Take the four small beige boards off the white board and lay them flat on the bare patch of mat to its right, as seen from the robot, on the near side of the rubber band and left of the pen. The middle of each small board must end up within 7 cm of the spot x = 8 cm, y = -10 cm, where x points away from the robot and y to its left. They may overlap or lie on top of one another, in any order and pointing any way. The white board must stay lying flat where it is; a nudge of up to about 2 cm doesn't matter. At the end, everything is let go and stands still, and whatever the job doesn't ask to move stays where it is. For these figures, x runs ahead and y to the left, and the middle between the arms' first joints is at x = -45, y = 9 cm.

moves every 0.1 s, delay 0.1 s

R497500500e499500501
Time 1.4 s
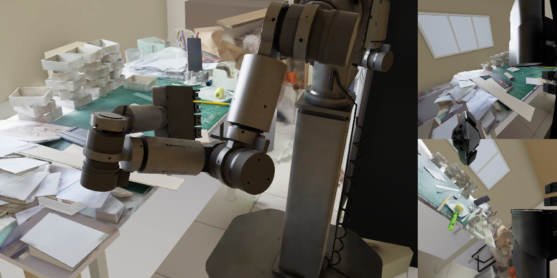C528 R578610654416533542455498411162e644608621 L461610462415534540529467590168e506601418

R489502499499497500500e496501502
R477504499497493500500e493501505
R467504498495490500500e490501508
R457504495494488499500e486501510
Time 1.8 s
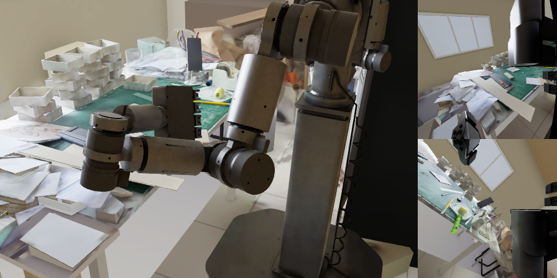C528 R569611654412535532464493407162e641608624 L461610462414533540529467590168e506601418

R448504490494485498500e482501511
R441503484494481498500e479500513
R436503478494479497500e477499515
R434503470495477496500e474498515
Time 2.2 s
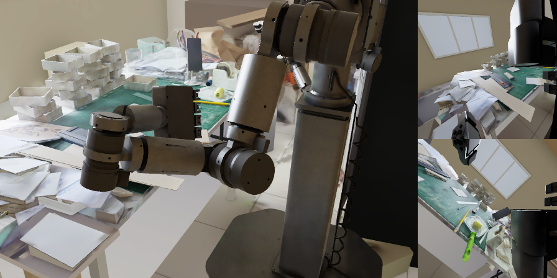C528 R547613648409540507486486402162e634608629 L461610462414534540529467590168e506601418

R434502461497475495500e473496516
R437503453498474493500e472494517
R442505446499473491500e472492518
R450508441502472490500e473490518
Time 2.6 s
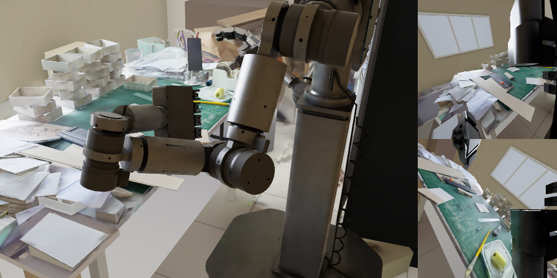C528 R518616630418549470523479405162e623606636 L461610462414534540529467590168e506601418

R461512437504472489500e474488518
R471516437505472487500e474486518
R482521440507473486500e476485518
R493526445508474486500e478484516
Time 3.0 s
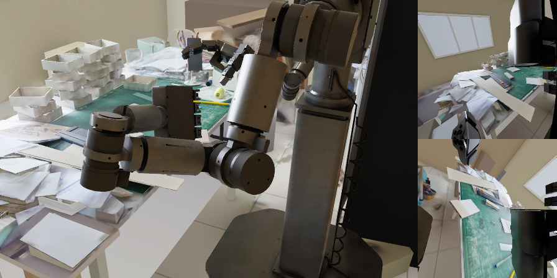C528 R503623602449565443557475421162e612600644 L461610462414534540529467590168e506601418

R503531451509476485500e479484515
R510533460510478485500e480483514
R516534469510480486500e482483513
R521534478510482486500e485484512
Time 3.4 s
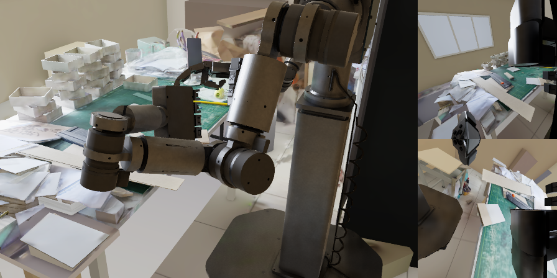C528 R506637581488580441575468442162e603593651 L461610462414534540529467590168e506601418

R522531486509484487500e487485511
R522529492508487488500e489486509
R521524496508489490500e491488507
R517519499506492492500e494491506
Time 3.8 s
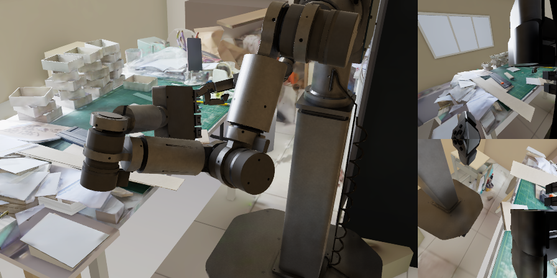C528 R517651575518586453580459456162e598587655 L461610462414534540529467590168e506601418

R512513501504495494500e496494504
R507507501503497497500e497496502
R501502501e499498500
hold
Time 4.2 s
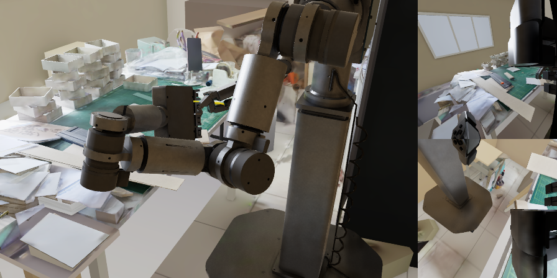C528 R522656574528587459580455460162e596585657 L461610462414534540529467590168e506601418

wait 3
L500502501500499499500e500500501
L498507504498497496500e501502504
L497515508496495492500e502503507
L497521513495492489500e504504511
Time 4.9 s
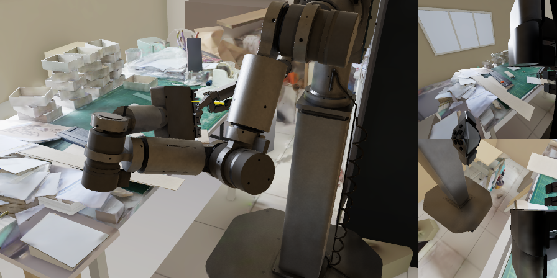C528 R522656574528587459580455459162e596585657 L460613463415540535522468592168e507602420

L497527517493489486500e506505515
L499531520491488483500e506505518
L501533523490487481500e507505520
L504535526490485481500e508505523
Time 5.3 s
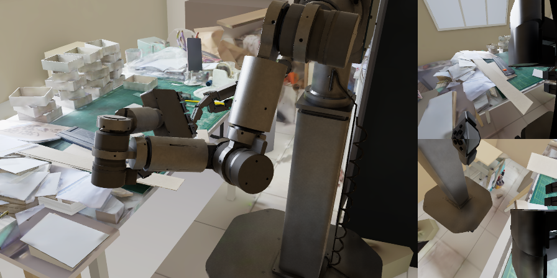C528 R522656574528587459580455459162e596585657 L460625470423562515500477597168e510604426

L507535528489484480500e510505525
L511532532488484480500e510503527
L513529535488483481500e511502528
L515523538489483483500e512501529
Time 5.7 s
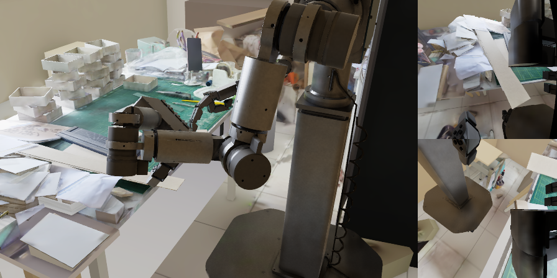C528 R522656574528587459580455459162e596585657 L464642485450584480467503594168e515605438

L515519539489482485500e512499529
L515513541491482487500e512498528
L514506544493482489500e512496529
L513501544493483491500e511494528
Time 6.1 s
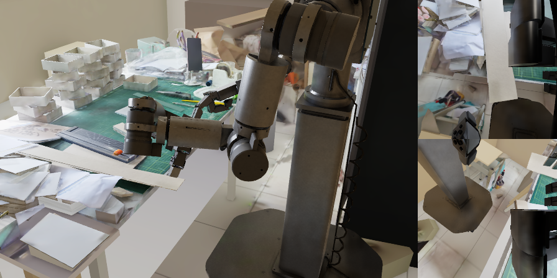C528 R522656574528587459580455459162e596585657 L469648500475587459447523582168e519605449

L511496544495483493500e511493526
L510491545499484495500e512493524
L508488543500485496500e511493521
L506485540501486497500e510492519
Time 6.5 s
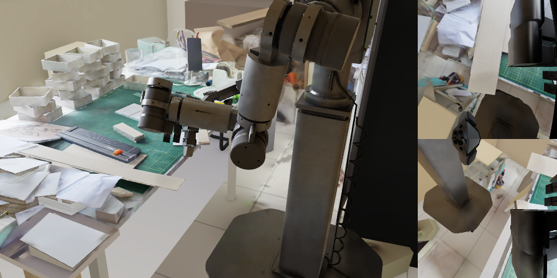C528 R522656574528587459580455459162e596585657 L474646519496586450431534564168e524603460

L504484536502488499500e509493517
L503484531503490500500e508494513
L502486525503492500500e507495510
L501489518502494500500e505496508
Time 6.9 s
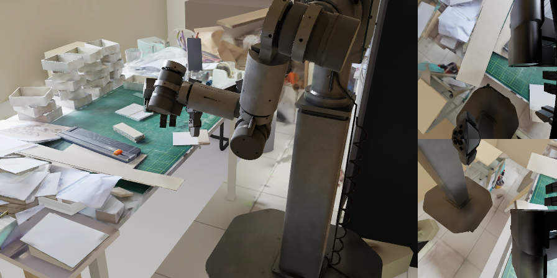C528 R522656574528587459580455459162e596585657 L475639534508588453421534550168e528600467

L501493510501497500500e503498504
L501497504e501499501
L500500501
hold
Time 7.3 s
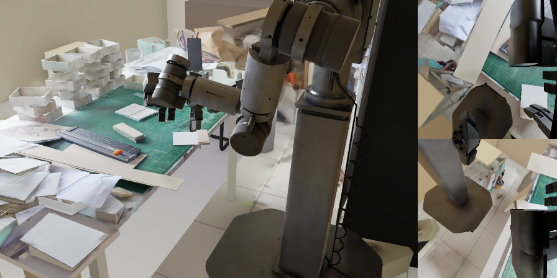C528 R522656574528587459580455459162e596585657 L476637537509588454419533548168e529599468

hold
hold
R500500500500500500460 L503504502
R500500500500500500460 L507508504
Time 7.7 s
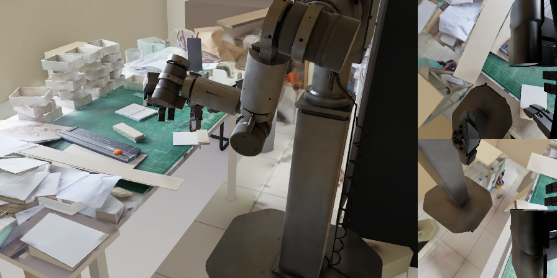C528 R522656574528587459580455459148e596585657 L475637537509589454419533548168e529599468

R499500500500500500487 L509510504
L509511504e499507487
L509511505e497507486
L505507502
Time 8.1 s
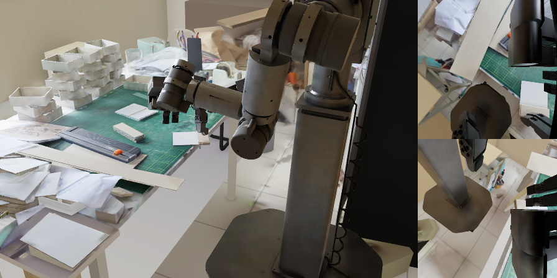C528 R522656575528587459580455459121e596585657 L479642539509588454419533548168e531600466

R500500499 L504506502
R499500499 L506510503
L508511504e501504492
R499501500 L508511504e499504491
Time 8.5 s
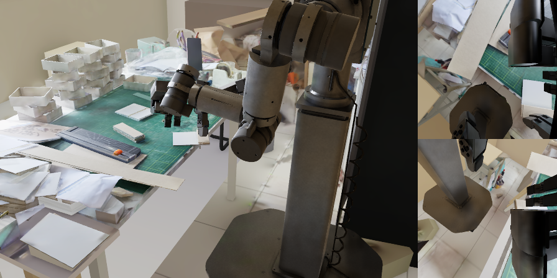C528 R522656575528587460580455459121e596585657 L481645541509589454419533548168e531601464

L508511504
L505508503
L505509502
R499501499 L505511502
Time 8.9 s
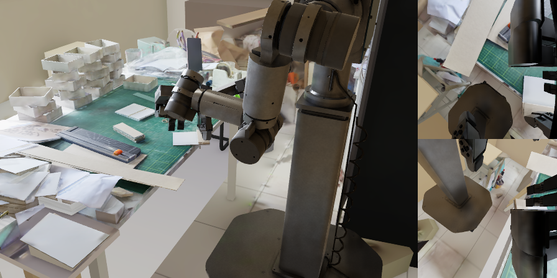C528 R521656575528587459580455459121e596585657 L484649542509588454419533548168e532602462

L506512503e499503493
Re504504500 L505511503e498503493
Re505504500 L504511502
L504510501
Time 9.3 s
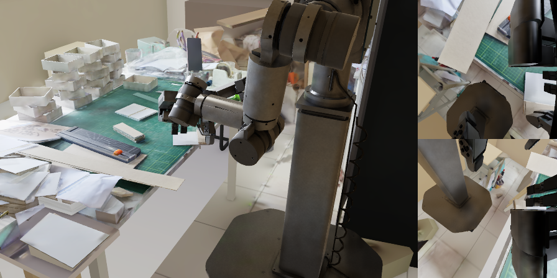C528 R521656575528587460580456459121e596585656 L486654544509589454419533548168e532603460

L503505501
R500501500 L502505500
L500507500
R500501500 L501508500
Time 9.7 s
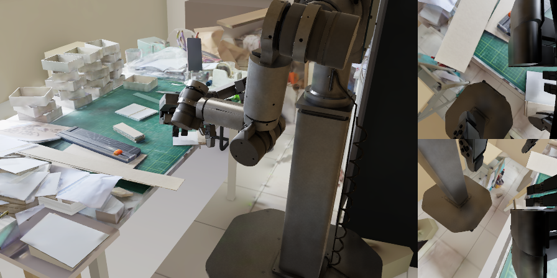C528 R521656575528587460580456459121e596585656 L487657544509589454419533548168e533603460

L500507499e496502494
L500506499e496502494
R500501500 L500505499
L500504500
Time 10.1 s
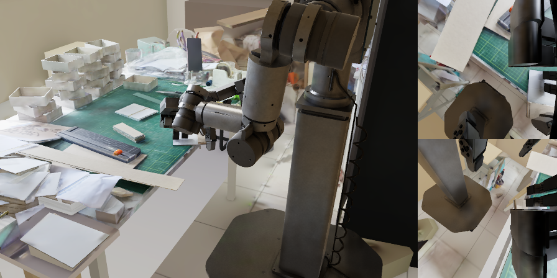C528 R521657575528587460580456459121e596586656 L487660544509589455419533548168e532604459

L500503499
L501503498
L501504498
L500504498
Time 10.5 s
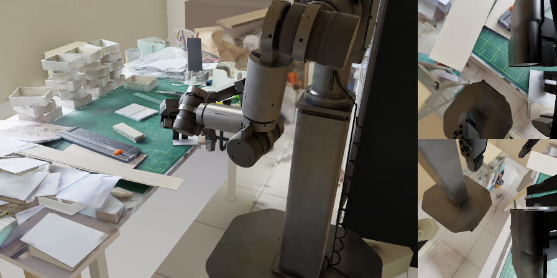C528 R521657575528587460580456459121e596586656 L487660544509589455419533548168e532604458

R500501500 L500504498
L501504499
L500504499
L500503498
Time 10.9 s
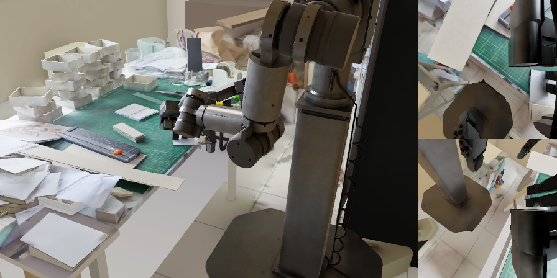C528 R521657575528587460580456459121e596586656 L487661544509589456419533548168e532604458

L501503498
L501504498
L500504498
L500503498
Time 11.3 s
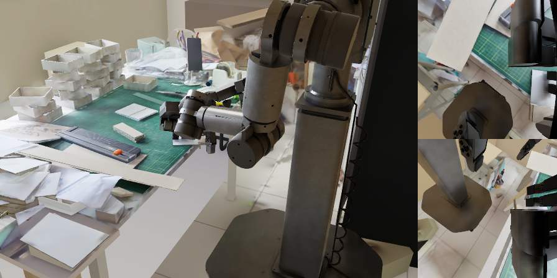C528 R521657575528587460580456459121e596586656 L487662544509589456419533548168e532604457

L501503499
L501504499
L500504498
L500503498
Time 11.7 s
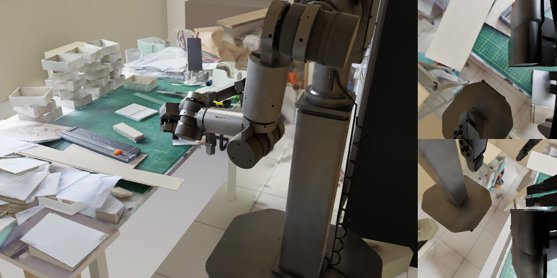C528 R521657575528587460580456459121e596586656 L487663543509589456419532548168e532604457

L501502498
L501501499
hold
L500502499
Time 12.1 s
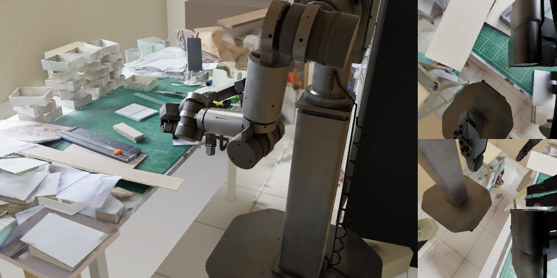C528 R521657575528587460580456459121e596586656 L487663543509589456419532548168e532604457

hold
L501501499
hold
L500502499
R500501500
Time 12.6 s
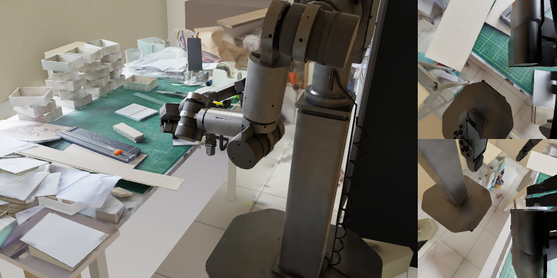C528 R521657575528587460580456459121e596586656 L487663543509589456419532548168e532604457

R500503500
R500503500
R500503500
R500502500
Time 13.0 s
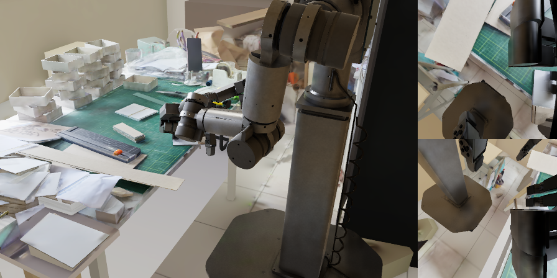C528 R521658575528587460580456459121e596586656 L487664543509589456419532548168e532604457

R500502500
R500502500
R500502500
R500503500
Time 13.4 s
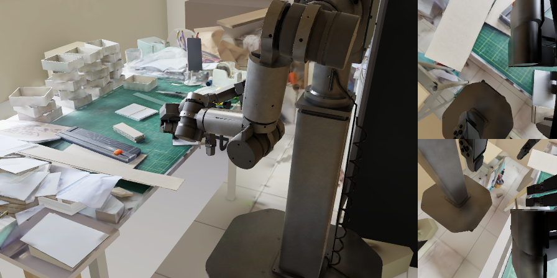C528 R521659575528587460580456459121e596586655 L487664543509589456419532548168e532604457

R500503500
R500503500
R500502500
R500502500
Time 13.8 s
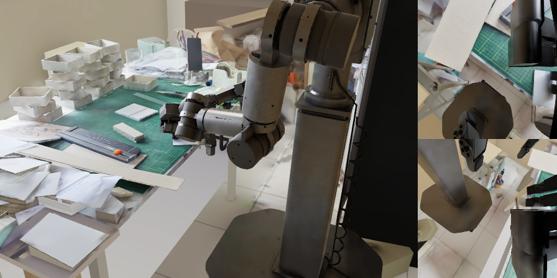C528 R520659575527587459580456459121e596586654 L487664543509589456419532548168e532604457

R500503500
R500500500
R500500500
hold
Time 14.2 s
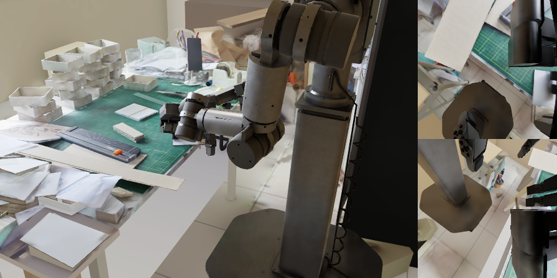C528 R520660575527587460580456459120e596587654 L487664543509589456419532548168e532604457

hold
R500503500
R500506500
R500505506
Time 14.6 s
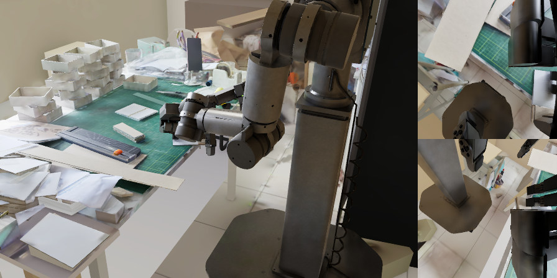C528 R520660575527587459580456459120e596587654 L487664543509589456419532548168e532604457

R499502512
R499500512
R499501512
R498501512
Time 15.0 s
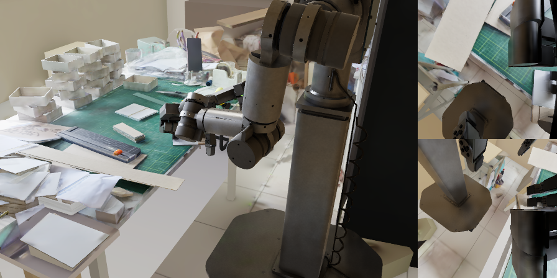C528 R520661578528587459580455460121e596586655 L487664543509589456419532548168e532604457

R498501511
R499501511
R500500507
R500492503
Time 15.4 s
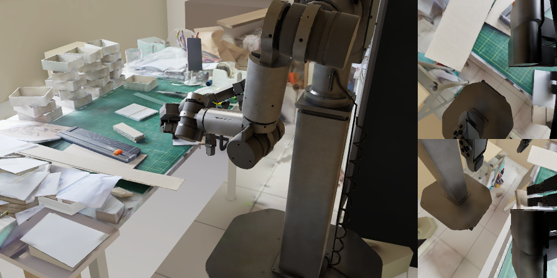C528 R520661582527587459580456460121e596584658 L487664543509589456419532548168e532604457

R500485501
R499481499
R500480497
R500488498e507501504
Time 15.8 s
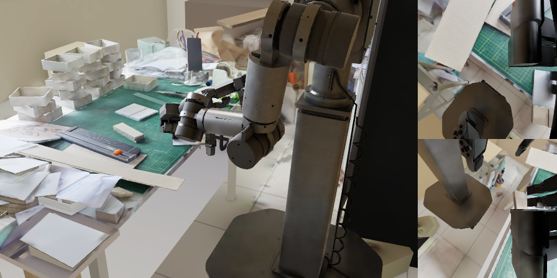C528 R520656582528587460580456459121e597582660 L487664543509589456419532548168e532604457

R500497500e505503501
hold
hold
hold
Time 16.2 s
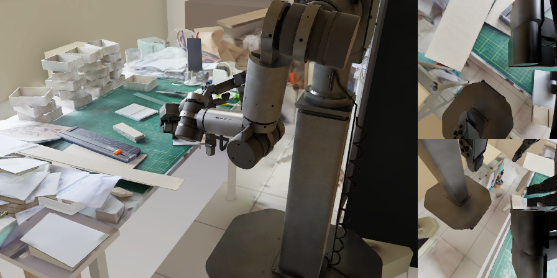C528 R520653582528587459580456460121e599583661 L487664543509589456419532548168e532604457

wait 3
R501503494
R502505489
R503505487
R502504490
R502503489
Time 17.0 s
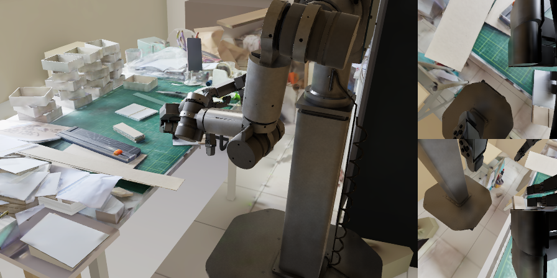C528 R521655578528587460580456459121e598585658 L487664543509589456419532548168e532604457

R502504488
R503504487
R502503492
R502506493
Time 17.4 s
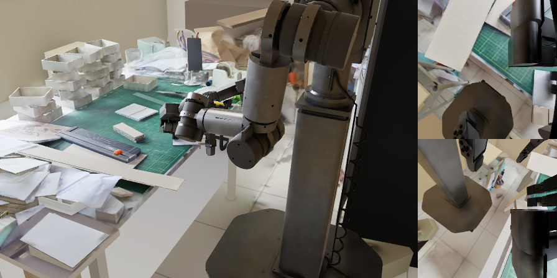C528 R521657574528587460580456459121e598587656 L487664543509589456419532548168e532604457

R501509492
R501506494
R501505498
R500508500
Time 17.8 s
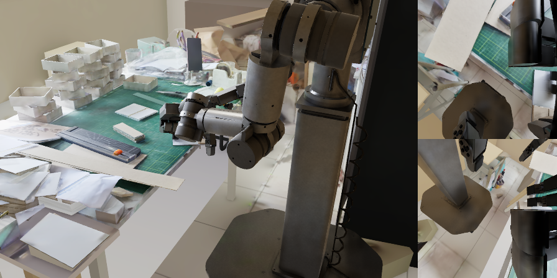C528 R522659572528587460580456459121e597588653 L487664543509589456419532548168e532604457

R500509500
R500508499
R500504506
R500501512
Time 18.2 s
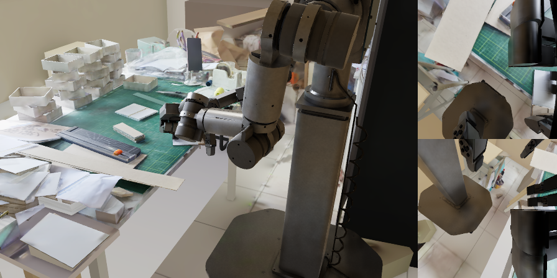C528 R522662571527587459580456459120e597589652 L487664543509589456419532548168e532604457

R498500511
R498500511
R499501512
R499501512
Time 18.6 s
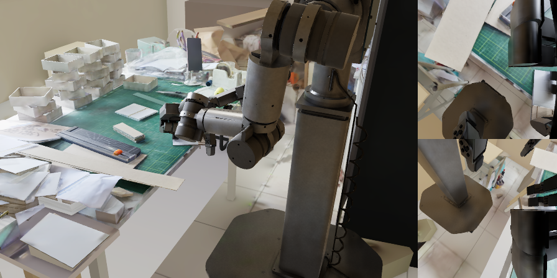C528 R521662575528587458580455460121e597587654 L487664543509589456419532548168e532604457

R499500511
R499492507
R499484502
R499480504
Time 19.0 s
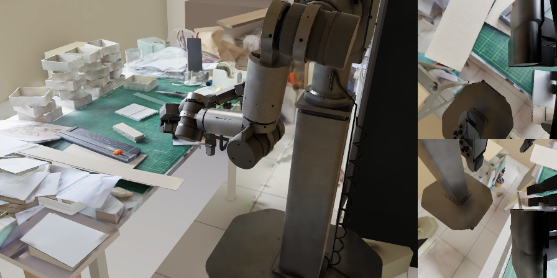C528 R521661580528587460580456459121e598586657 L487664543509589456419532548168e532604457

R500479505
R499488504
R499497502
hold
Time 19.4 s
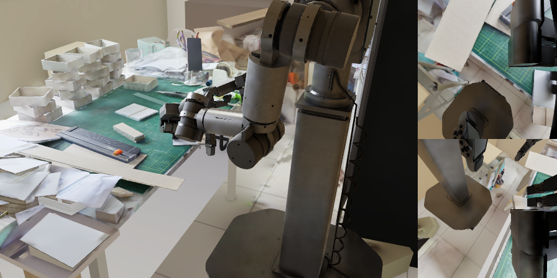C528 R521654581528587460580456459121e599583660 L487664543509589456419532548168e532604457

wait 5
R500502494
R501504489
R501504486
R501503490
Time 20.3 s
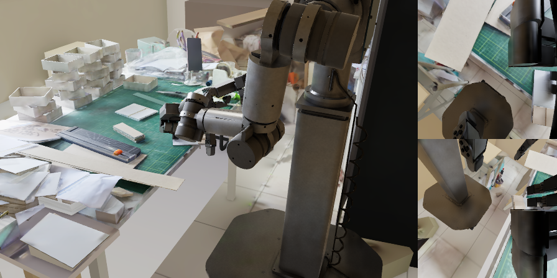C528 R521655579527587460580456459121e599584659 L487664543509589456419532548168e532604457

R501502490
R501503488
R501503486
R501502491
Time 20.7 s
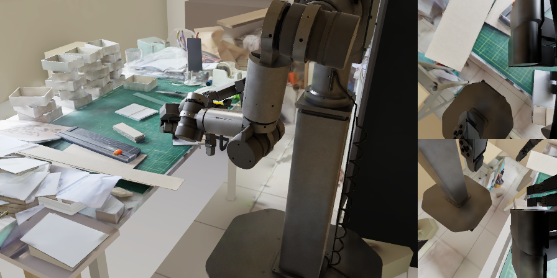C528 R521656574528587460580456459121e598586656 L487664543509589456419532548168e532604457

R501505492
R500510492
R500507494
R501505497
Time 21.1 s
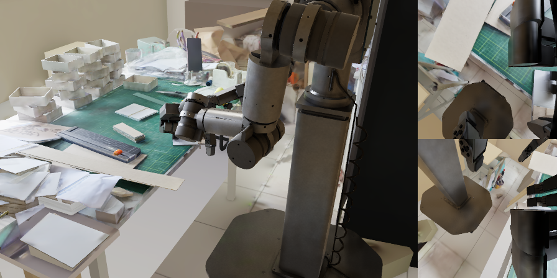C528 R521659571528587460580456459121e597588653 L487664543509589456419532548168e532604457

R501507500
R500508500
R500508500
R500505506
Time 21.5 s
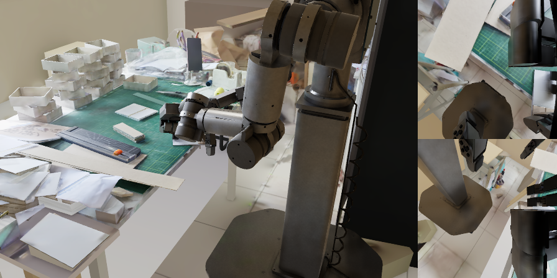C528 R521662571527587459580456459120e596589651 L487664543509589456419532548168e532604457

R499502512
R499500511
R499500511
R499501512
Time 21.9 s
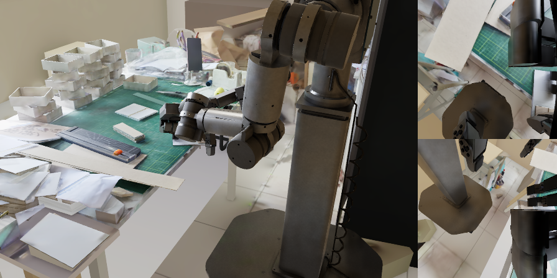C528 R521662573528587459580455460120e596588653 L487664543509589456419532548168e532604457

R499501512
R499500511
R499492506
R499484502
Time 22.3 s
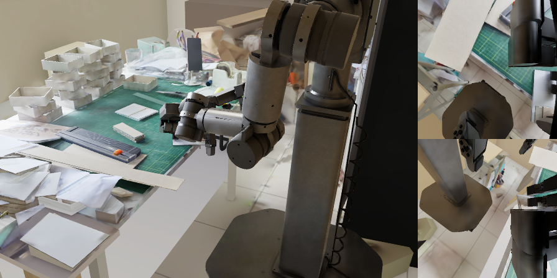C528 R521662578528587459580456459120e597586655 L487664543509589456419532548168e532604457

R499480504
R500479505
R499488504
R500497502
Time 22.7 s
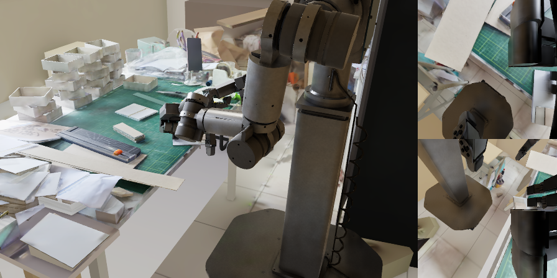C528 R521655580528587460580456459120e598584660 L487664543509589456419532548168e532604457

hold
hold
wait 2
R501503494
R501506489
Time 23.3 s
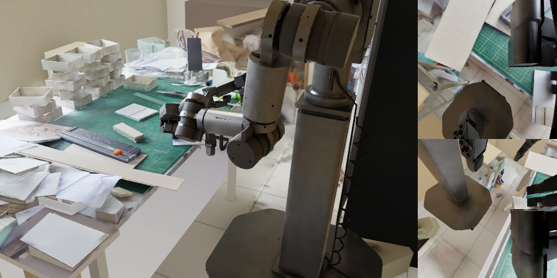C528 R520655580527587460580456459120e598584659 L487664543509589456419532548168e532604457

R502506488
R502505488
R502505487
R502504488
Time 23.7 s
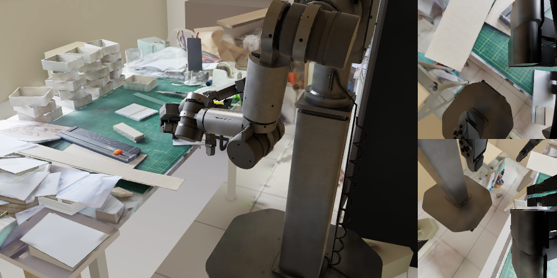C528 R521657575528587460580456459120e598586656 L487664543509589456419532548168e532604457

R501507491
R501511492
R501507496
R501505498
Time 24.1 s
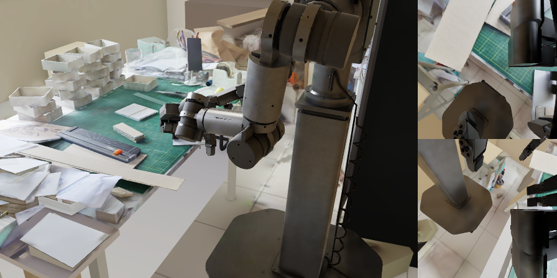C528 R522660572528587460580456459120e597588653 L487664543509589456419532548168e532604457

R500507499
R500508500
R500508500
R500507501
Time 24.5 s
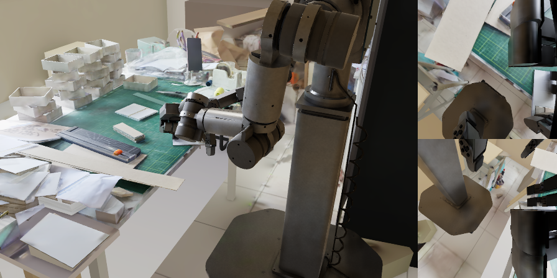C528 R522662571527587459580456459120e596589651 L487664543509589456419532548168e532604457

R500506503
R499504508
R498502512
R498501509
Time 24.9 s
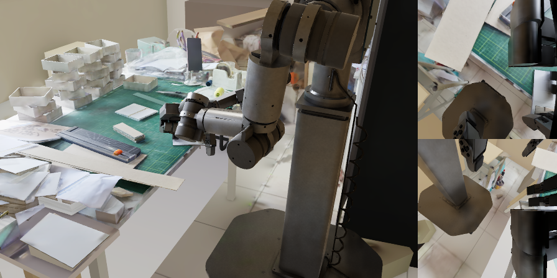C528 R521664572528587458580455460120e596589651 L487664543509589456419532548168e532604457

R498501510
R499500513
R498501515
R498501514
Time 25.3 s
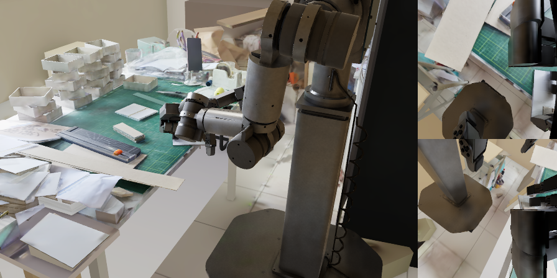C528 R521664577528587458580455460121e596587653 L487664543509589456419532548168e532604457

R497500514
R497501515
R498501515
R498501514
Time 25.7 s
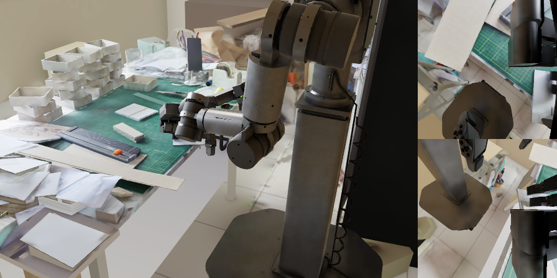C528 R520664583527587458580455460121e595585656 L487664543509589456419532548168e532604457

R497501514
R497501515
R498501515
R498501513
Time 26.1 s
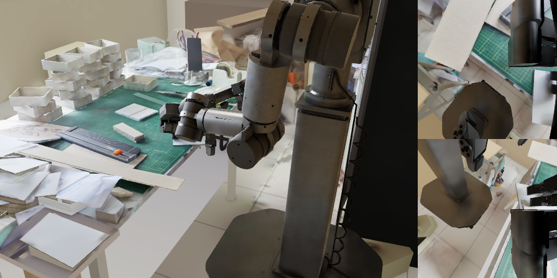C528 R518664589527587458580455460121e595583658 L487664543509589456419532548168e532604457

R497501514
R498502515
R498503515
R497503514
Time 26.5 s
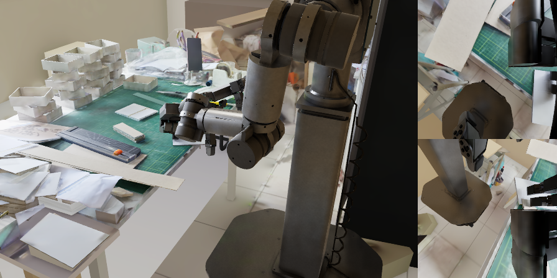C528 R518664594527586458580455460121e595581660 L487664543509589456419532548168e532604457

R497503514e504501502
R498504514e504502501
R498504514
R497504513
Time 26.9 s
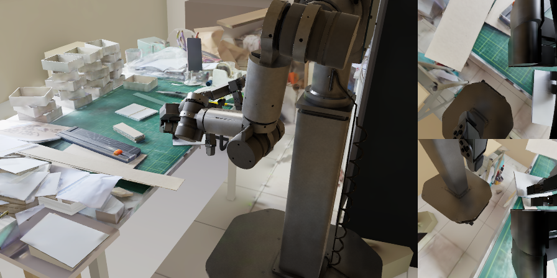C528 R516665600527586458580455460121e595581660 L487664543509589456419532548168e532604457

R498503510 L500495501
R499501507 L500489502
R499501506 L499488503
R499501506 L499487504
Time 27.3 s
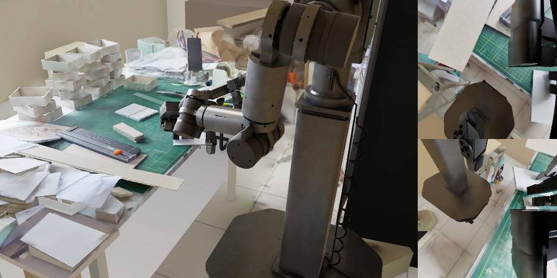C528 R516666603527587458580455460121e595580661 L487662543509589454419533548168e532604457

R500501503 L499492503
R500492501e508499507 L500487499
R500482501e512495513 L501478495
R502477500 L501472489
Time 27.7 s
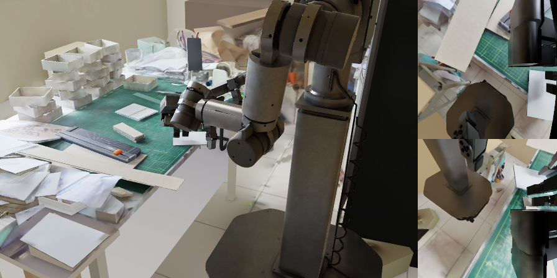C528 R516665605528587460580456459121e596579662 L487656543509588454419534548168e532604458

R499472500 L502466485
R500484500 L500480491
R499496501 L499495498
hold
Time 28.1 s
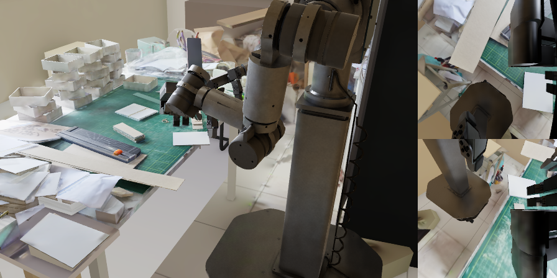C528 R516656604527587459580456460120e599576667 L488645539509589455419533549168e532604457

hold
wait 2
R501494502500500500540 L500498499
R501488503500500500540 L501496497
R500487503500500500515 L501495496
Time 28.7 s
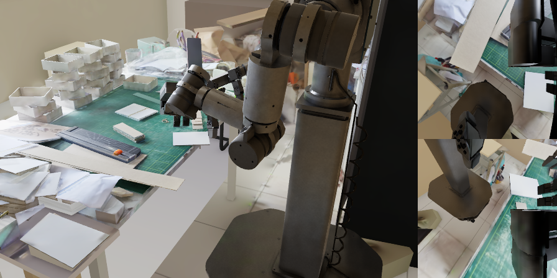C528 R516656605528587460580455459153e600575668 L488645539509589455419533549168e532604457

R499485503 L500495496
R500486504 L500495496
R500488504e511500505 L501496496
R500489506e511501505 L501497497
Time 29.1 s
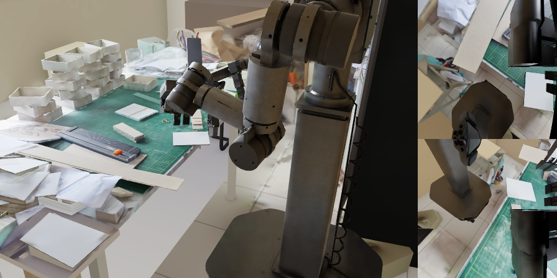C528 R516649607528587460580456459162e602572671 L489643537509589455419533549168e532605457

R499487508 L500496497
R500489509 L500496497
R500489509 L500496497
R500489509 L500496497
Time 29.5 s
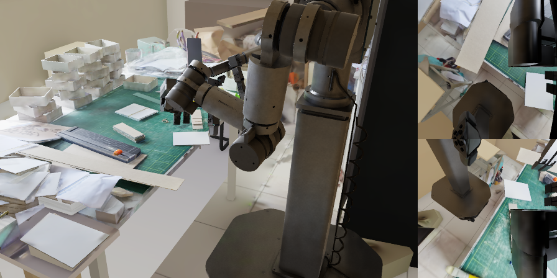C528 R516645610528587459580456459162e606571674 L489641536509589455419533549168e532605456

R501489509e509497505 L501496497
R501489509e510498505 L501496497
R500494506 L500498498
R500493507
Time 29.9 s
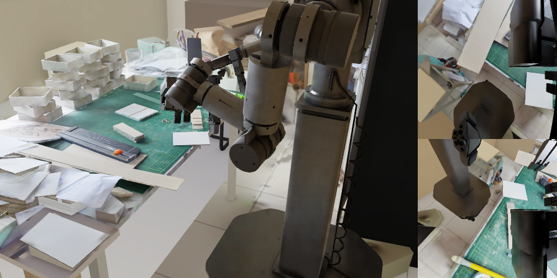C528 R517640613528587460580456459162e608568676 L489640535509589455419533549168e532605455

R501491510
R500491511
R500491511e506496504
R501491511e508496504
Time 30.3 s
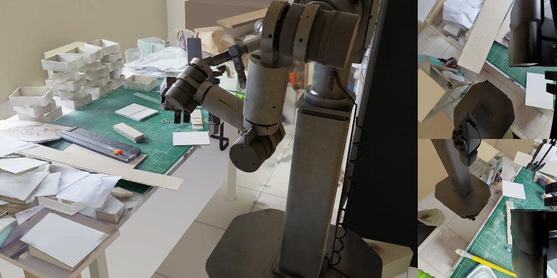C528 R517637617528587460580456459162e609565678 L489640534509589454419533549168e532605455

R501491511
R500491510
R500492510
R500494507
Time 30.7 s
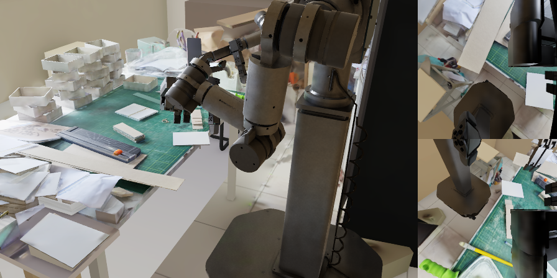C528 R518633622528587459580455459162e612562680 L489640534509589454419533549168e532605455

R500496507e505501501
R501496507e506502501
R500495507
R500496507
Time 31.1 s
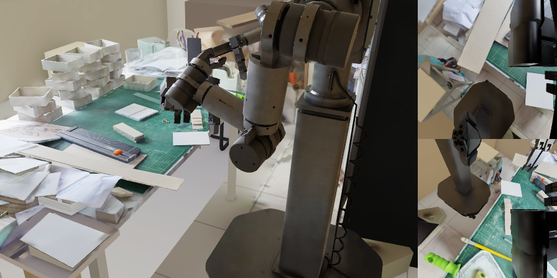C528 R518631624528587460580456459162e613560680 L489640534509589454419533549168e532605455

R500496506
R500496505
R500497505
R500497504
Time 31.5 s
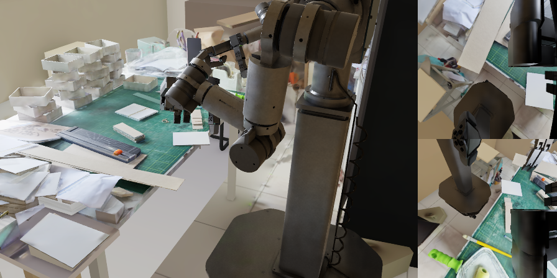C528 R518630627528587459580455459162e614559681 L489640534509589454419533549168e532605455

R500497504
R500498503
R500498503
R501498503
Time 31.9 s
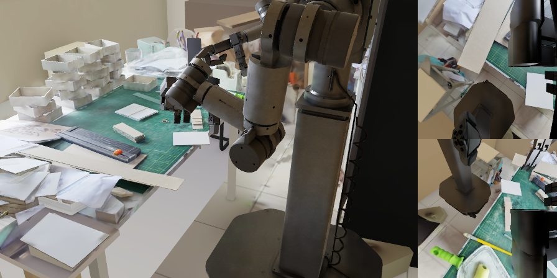C528 R518629628528587460580455459162e615559681 L489640534509589454419533549168e532605455

R501499503
R500499502
R500498502
R500498502
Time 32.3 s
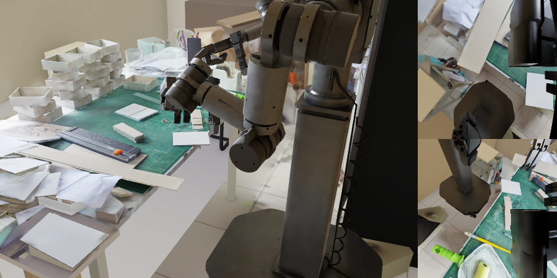C528 R519628629528587460580456459162e615558682 L489640534509589454419533549168e532605455

R500499502
R500499502
R500498502
R500498502
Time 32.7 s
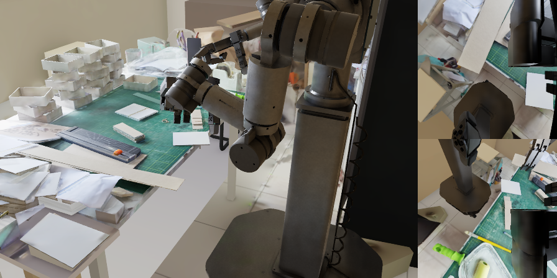C528 R519628630528587460580456459162e616558682 L489640534509589454419533549168e532605455

R500499502
R500499502
R500499502
hold
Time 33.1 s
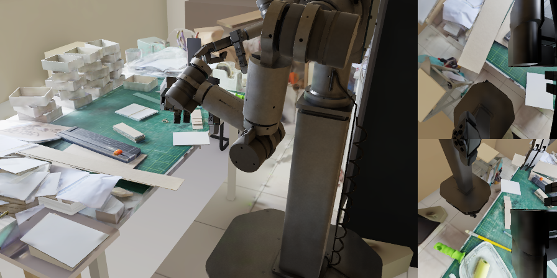C528 R519627631528587460580456459162e616558682 L489640534509589454419533549168e532605455

hold
hold
hold
hold
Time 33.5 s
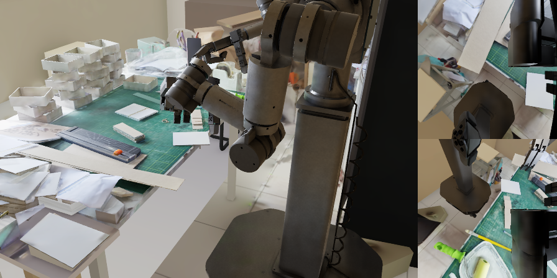C528 R519627631528587460580456459162e616558682 L489640534509589454419533549168e532605455

hold
hold
hold
hold
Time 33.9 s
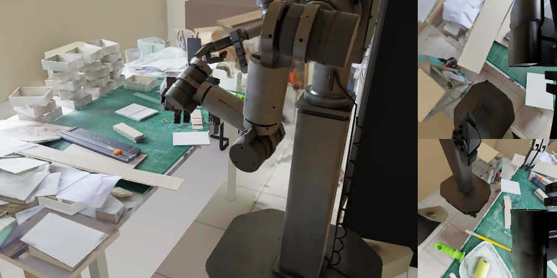C528 R519627631528587460580456459162e616558682 L489640534509589454419533549168e532605455

hold
hold
hold
hold
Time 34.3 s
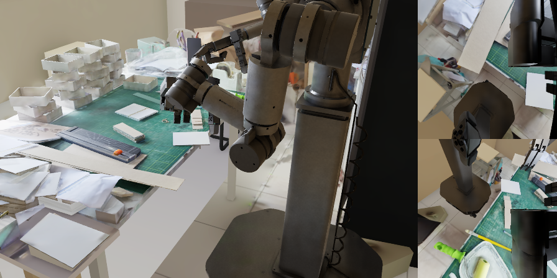C528 R519627631528587460580456459162e616558682 L489640534509589454419533549168e532605455

done
